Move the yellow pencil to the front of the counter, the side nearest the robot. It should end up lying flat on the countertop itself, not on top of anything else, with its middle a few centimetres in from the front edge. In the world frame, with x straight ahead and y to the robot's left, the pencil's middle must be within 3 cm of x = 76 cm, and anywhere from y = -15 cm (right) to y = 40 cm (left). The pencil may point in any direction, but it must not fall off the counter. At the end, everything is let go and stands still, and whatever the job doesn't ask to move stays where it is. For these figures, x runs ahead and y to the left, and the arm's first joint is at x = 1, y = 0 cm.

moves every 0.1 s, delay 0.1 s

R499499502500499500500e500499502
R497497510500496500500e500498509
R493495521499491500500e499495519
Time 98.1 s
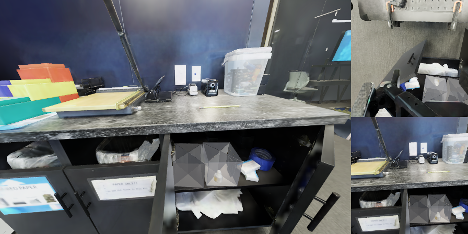C522 R564477250521598504402521497088e576387133

R488492536499485501500e499492533
R483489552498479501500e498490549
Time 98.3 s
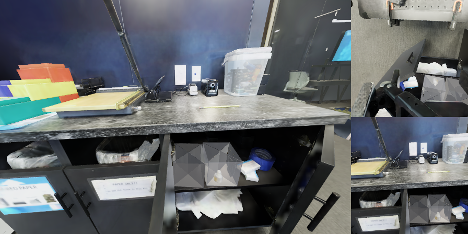C522 R563477252521598504402521494088e576386134

R480489566497474501500e497490563
R478492579497470500500e497491577
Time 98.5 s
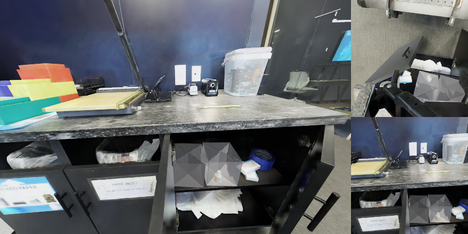C522 R560474260519598507404519481088e576385141

R477496590497467500500e497495588
R476501599497464500500e497502597
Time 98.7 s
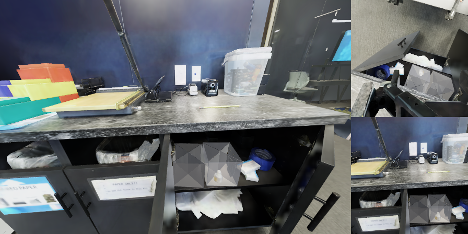C522 R557473268517598508407519470088e576384148

R476508606497462500500e497509603
R478514612498461500500e498518607
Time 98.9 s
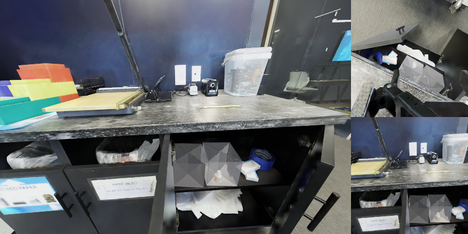C522 R553473280515598511413518454088e576384159

R480522615498461500500e499528609
R483530615499461500500e499538607
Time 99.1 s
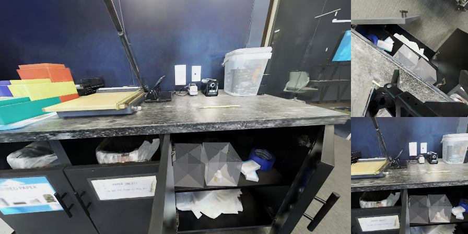C522 R550475294512598513424518438088e575385172

R486537614500461500500e501547604
R490543610501462500500e502555598
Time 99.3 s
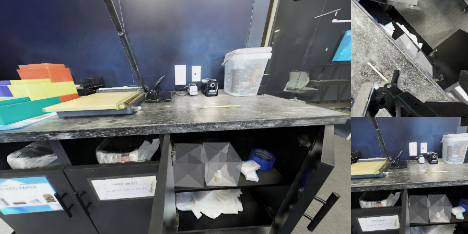C522 R547479309510598514437517424088e575390186

R494548604502464499500e503562591
R498551597503466499500e504567582
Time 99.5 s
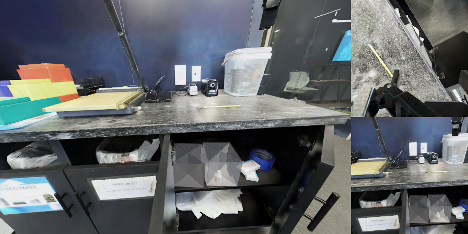C522 R546486323507598516452517414088e575396199

R501552589504468499500e504569573
R504551580504471499500e504569563
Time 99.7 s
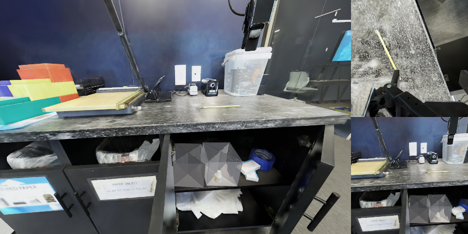C522 R546494335505598518467518407088e575404210

R507549570504474499500e504567553
R508544560504478499500e504563544
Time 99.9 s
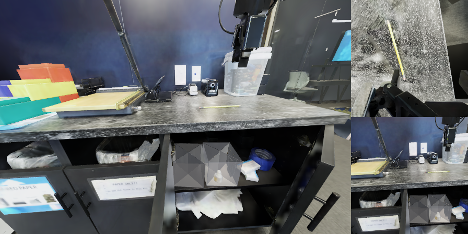C522 R547502345503598520481520404088e576413218

R507538550504481499500e503556535
R506529540504485499500e503546527
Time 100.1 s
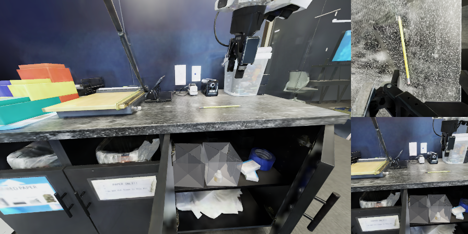C522 R548509352501598521491521403088e576420224

R504519530504489499500e502534518
R502508521503493499500e501523512
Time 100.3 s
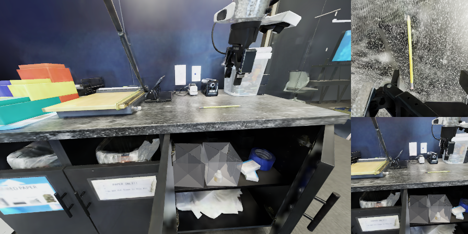C522 R549514356500598522498522402088e576426227

R501502515502496500500
R500498511502497500500
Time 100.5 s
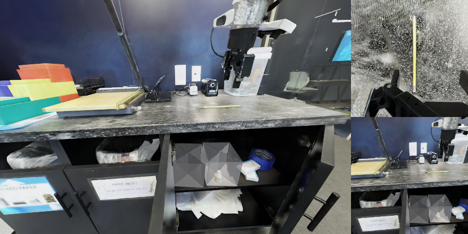C522 R549516359500597523500523403088e576429229

R501498508
R501500506
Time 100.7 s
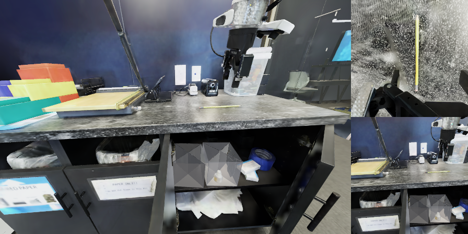C522 R549515360499597523501523403088e576430229

R502501505
R502501504
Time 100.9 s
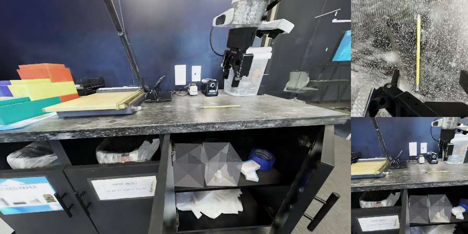C522 R549515360499597524502524403088e576430229

R502501502
R501501501
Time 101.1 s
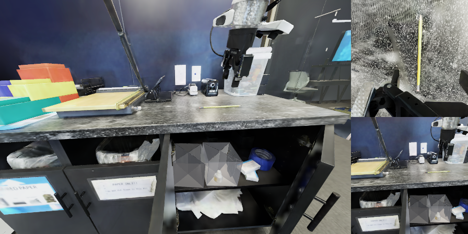C522 R549515361499597524502524403088e577431230

hold
hold
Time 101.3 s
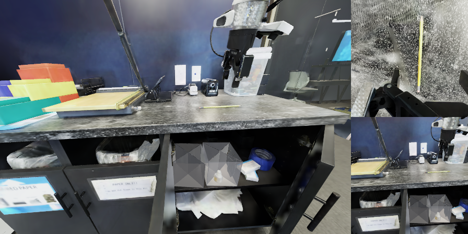C522 R550515361499597524503524403088e577431230

hold
hold
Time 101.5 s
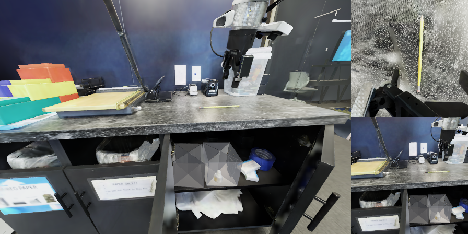C522 R549515361499597524503524403088e577431230

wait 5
R497509506500500500480
R494519513501500500480
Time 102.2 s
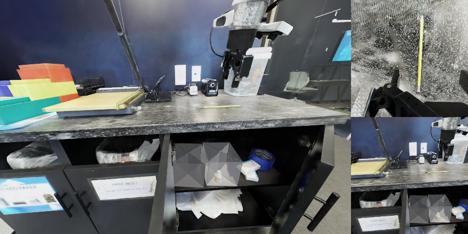C522 R549515361499597524503524403086e577431230

R491532519502499500460
R490540521502499500463
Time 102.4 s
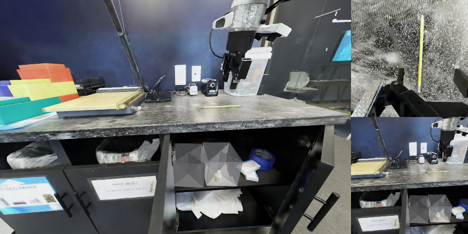C522 R548518362499597524503524403065e576435231

R491540521503499500473
R494535519504499499474
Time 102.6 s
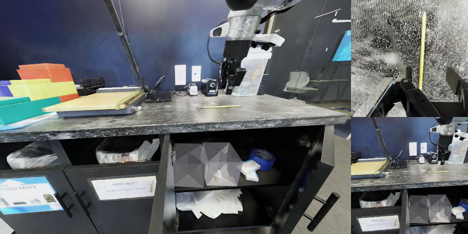C522 R547523363499597524503524403050e575438233

R497528516504499499484
R498521514505500499494
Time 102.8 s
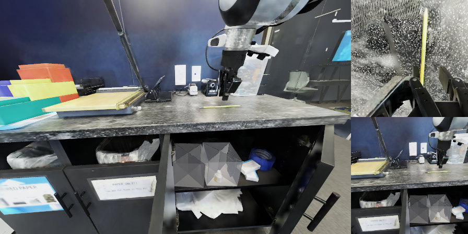C522 R547529365498597523503523403032e575443234

R499516513505500499500
R499510511504500499500
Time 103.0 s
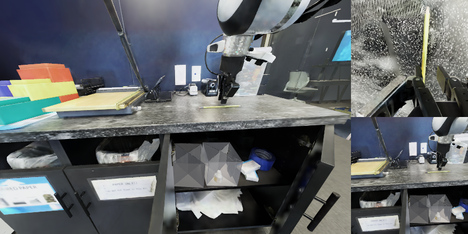C522 R546532365498597524504524403029e574446235

R499508510504500499500
R499508509504500499500
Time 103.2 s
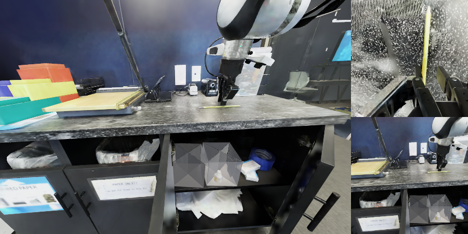C522 R546534366498597524504524403030e574447235

R499507509504500499500
R500508508503500499496
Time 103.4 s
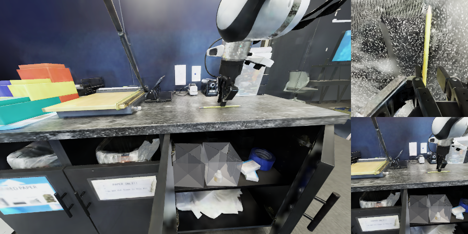C522 R546535366498597525504525403030e574448235

R500508508503500499500
R500507508503500499500
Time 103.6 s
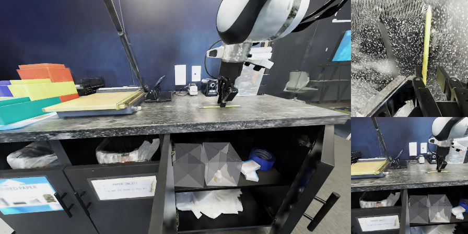C522 R546536366498597525504525403027e574449235

R499506508503500499500
R499505507503500499500
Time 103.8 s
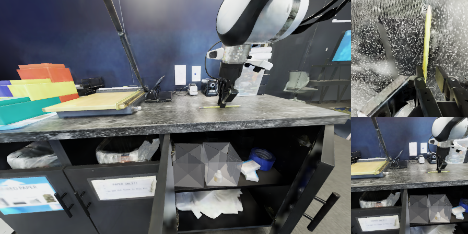C522 R546537366498597524503524403025e574449236

R499504507504499499500
R499503507504499499500
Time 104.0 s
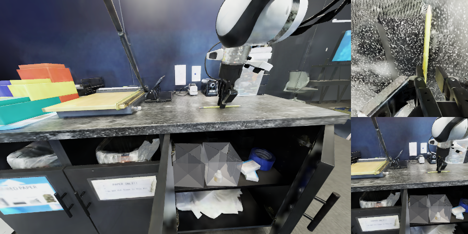C522 R546538366498597524503524403025e574450236

R499502507503500499500
R500502506503500499500
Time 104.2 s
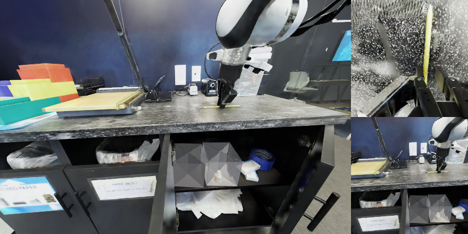C522 R546538366498597525504525403025e574450236

R500502506503500499500
R500501506503500499500
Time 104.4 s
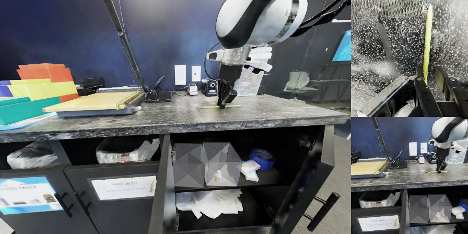C522 R546538367498597525504525403025e574450236

R499502505
R499502503
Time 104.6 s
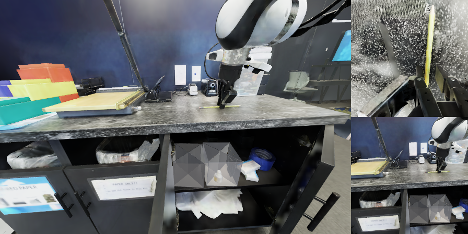C522 R546538368499596527504527404025e573450236

R499502502
R500502501
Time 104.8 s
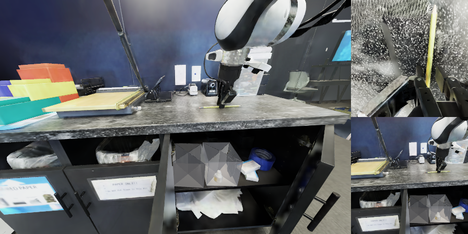C522 R546538368499596527504527404025e573450236

hold
hold
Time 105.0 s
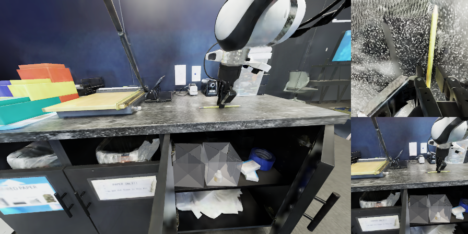C522 R546538368499596528505528404025e573450236

R499502500
R499502499
R499502499
R499502499
R499502499
R499502499
R500501500500500501492
R500500500500500501492
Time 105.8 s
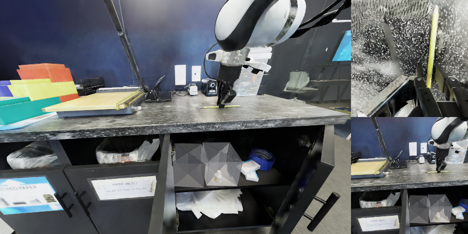C522 R546538368499596528504528404024e573450236

R500500500500500500488
R500500500500500500494
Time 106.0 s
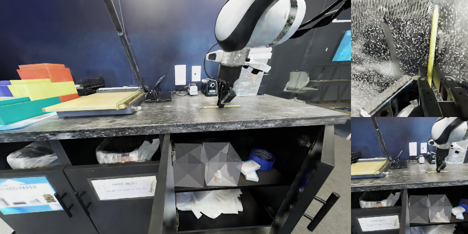C522 R546538368499596528504528404016e573451236

R500500499499500500495
R499501499
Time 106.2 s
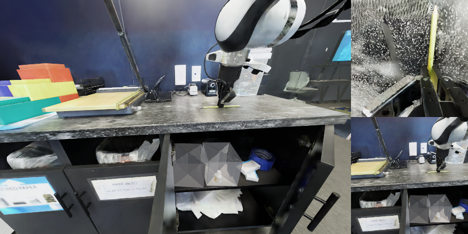C522 R546538368499596528504528404011e573451236

R499501499
R499502499
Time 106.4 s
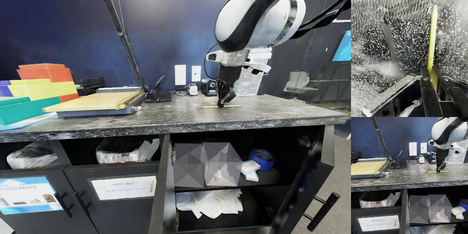C522 R546538368499596528504528404011e573451236

R500502499499500500488
R500503499499500500488
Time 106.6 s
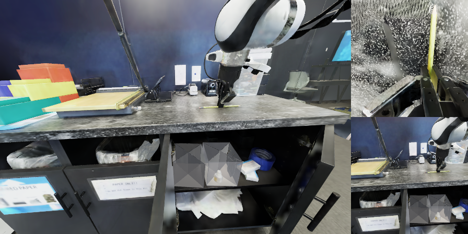C522 R546538369499596528504528404010e573451236

R500502498499500500491
R500502498499500500493
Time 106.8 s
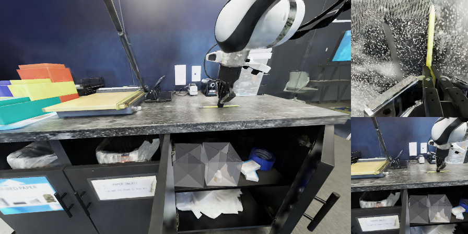C522 R546538369499596528504528404006e573451236

R500495496499500500494
R500489494499500500493
R499481481
R499474469
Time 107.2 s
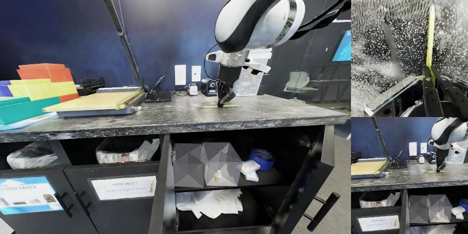C522 R546538369499596528504528404006e573451236

R499473456
R502473448
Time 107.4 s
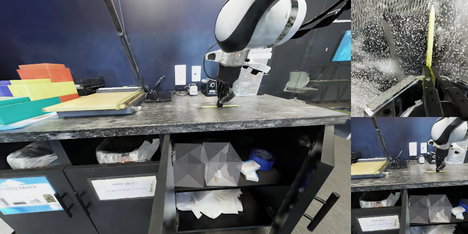C522 R545537367498596529504529404006e573447235

R505477447
R506483449
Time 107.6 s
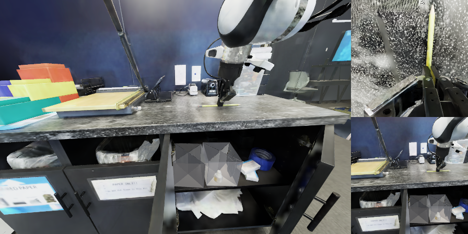C522 R544535362498596529503529404006e575439233

R506488453
R505490458
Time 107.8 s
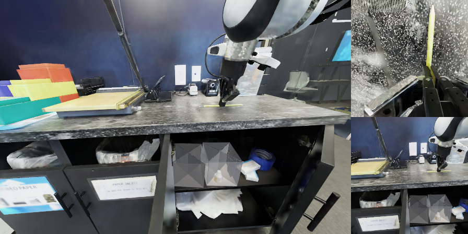C522 R544535359498596528503528404006e576435231

R505491463
R504490468
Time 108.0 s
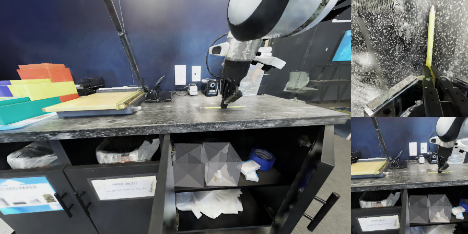C522 R545535355498596528503528404006e576431230

R504488474
R504489478
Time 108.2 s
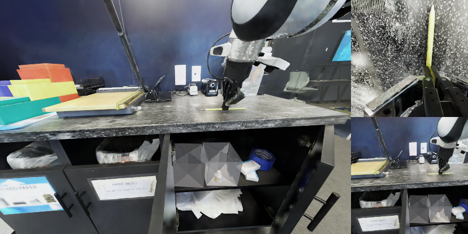C522 R545536351497596527503527404006e577429229

R503490481
R503492482
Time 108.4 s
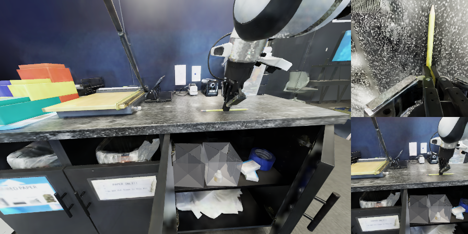C522 R545537350498596527503527404006e577428228

R503493483
R503491484
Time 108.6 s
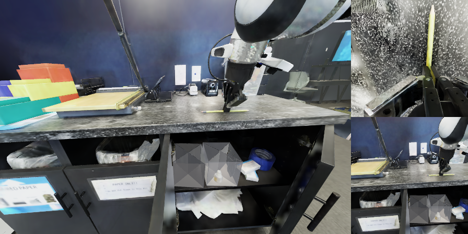C522 R545538349497596527503527404006e577427228

R503489486
R503488487
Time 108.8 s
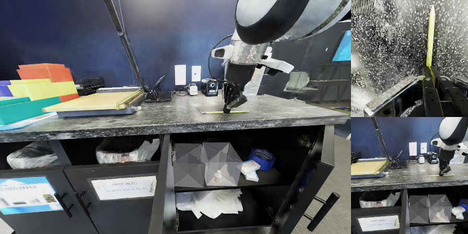C522 R545538349497596527503527404006e577427228

R503488487
R502488488
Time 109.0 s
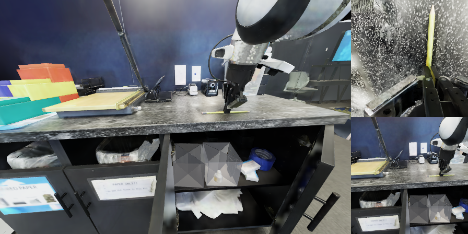C522 R545538349497596527503527404006e577427228

R502488488
R502489488
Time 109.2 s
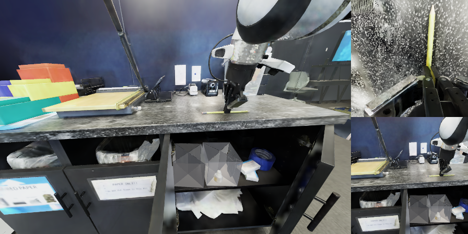C522 R545537348498596528503528404006e577426227

R501492489
R500497491
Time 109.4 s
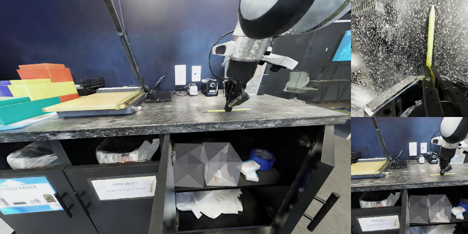C522 R546535347499596528503528404006e577424226

R499500495
R498503498
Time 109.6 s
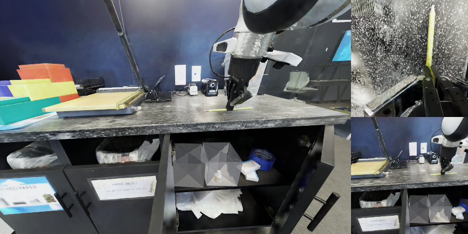C522 R546534346500596527504527404006e578422225

R498503501
R498502503
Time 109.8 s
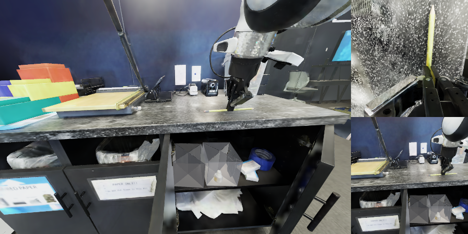C522 R546535345500596527504527404006e578422225

R498501504
R499501504
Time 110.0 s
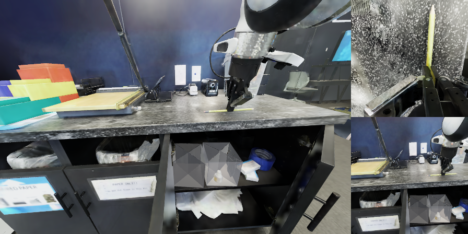C522 R546535345499596527504527404006e578422225

R499501504
R499501504
R499501504
R499501504
R499501504
R499506504
R499511503
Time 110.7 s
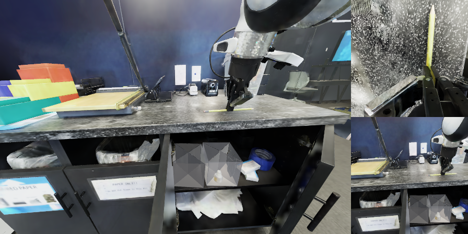C522 R546535345499596527504527404006e578423226

R500512502
R500511502
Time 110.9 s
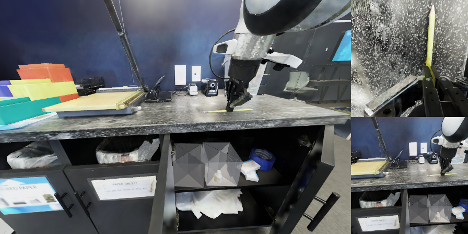C522 R546536345499596527504527404006e578423226

R500506502500500500514
R501501502500500500510
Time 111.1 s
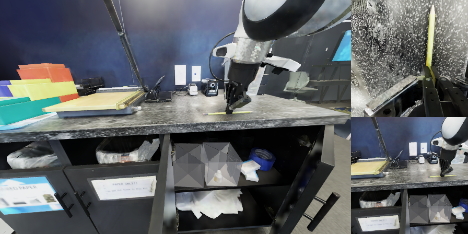C522 R545538345498596527504527404006e578424227

R501497502501500500518
R501495501500500499509
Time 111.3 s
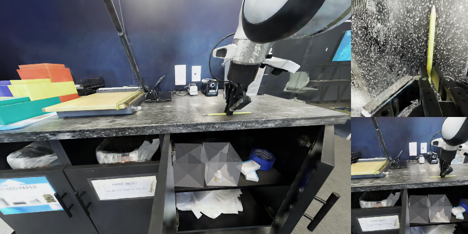C522 R546538346498596527504527404017e578425227

R501491500500500499508
R501485499
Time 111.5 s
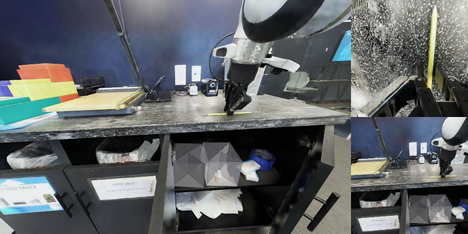C522 R545537346498596528504528404024e578425227

R501467494500500499540
R501450489499500499540
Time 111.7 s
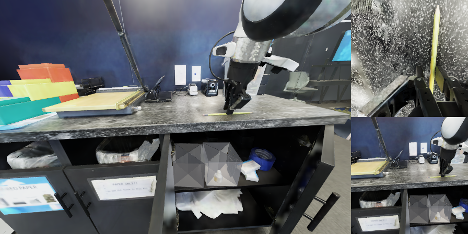C522 R545536347498596528504529404027e578424226

R503443482498500499540
R504443474497500499540
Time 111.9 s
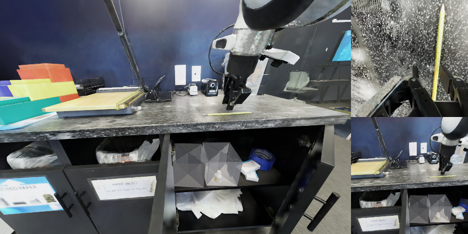C522 R545530348498595530504530405042e578422225

R505461472496500499540
R504480472496500499531
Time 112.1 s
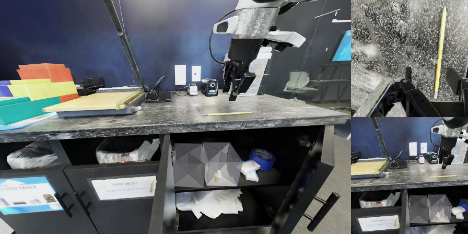C522 R545521348498595531504531405061e579418222

R503494475495500500522
R502501478495500500513
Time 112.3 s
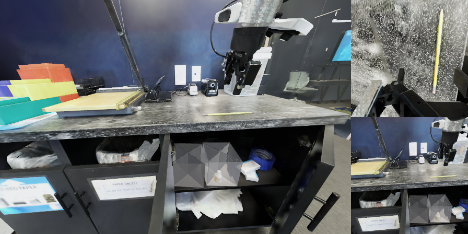C522 R545518346499595531504531405084e579415220

R502502481496500500500
R502500483496500500500
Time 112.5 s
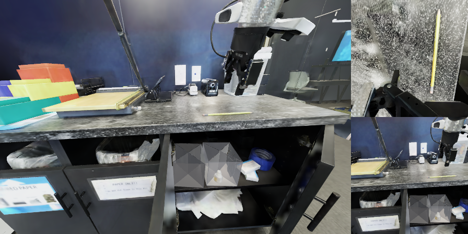C522 R545519345499595530504530405088e579415220

R502497485497500500500
R502495490
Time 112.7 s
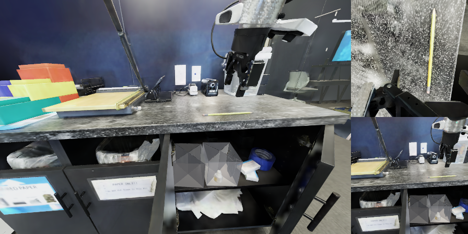C522 R545519344499596529503529404088e579414220

R502496494
R502498498
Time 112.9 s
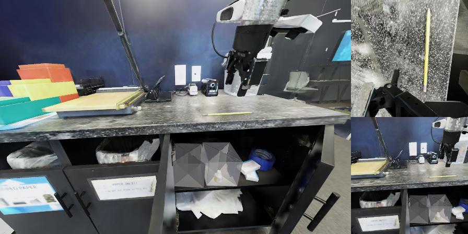C522 R545518342499596528503528404088e579413218

R502501500
R502502502
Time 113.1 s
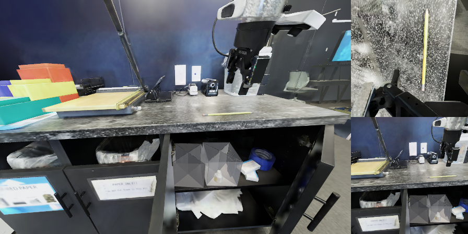C522 R545517341499596527503527404088e579412218

R501502503
R500501504
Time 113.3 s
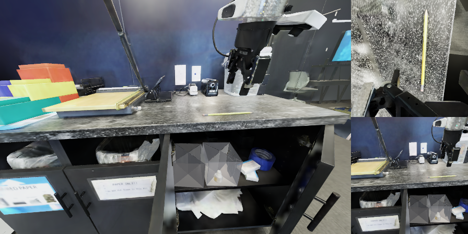C522 R546518341499596527504527404088e579412218

R499501504
R498501503
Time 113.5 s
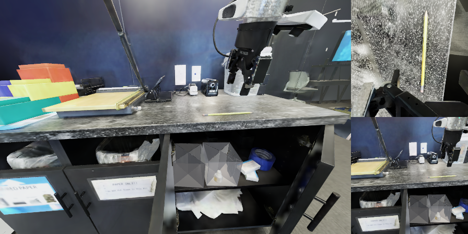C522 R546518341499596527504527404088e579412218

R498501503
R498501503
R498501503
R498501503
R498501503
R499501503
R499501504
R499501504
R499500504
R499500503
R500500502
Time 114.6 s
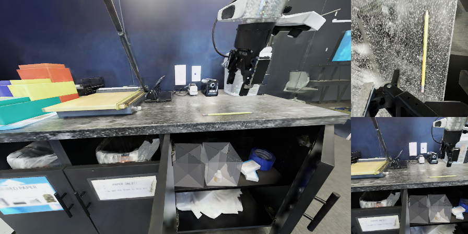C522 R546518341499596527504527404087e579412218

hold
hold
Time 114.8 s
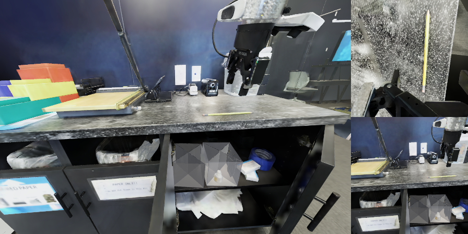C522 R546518342499596527504527404087e579412218

done
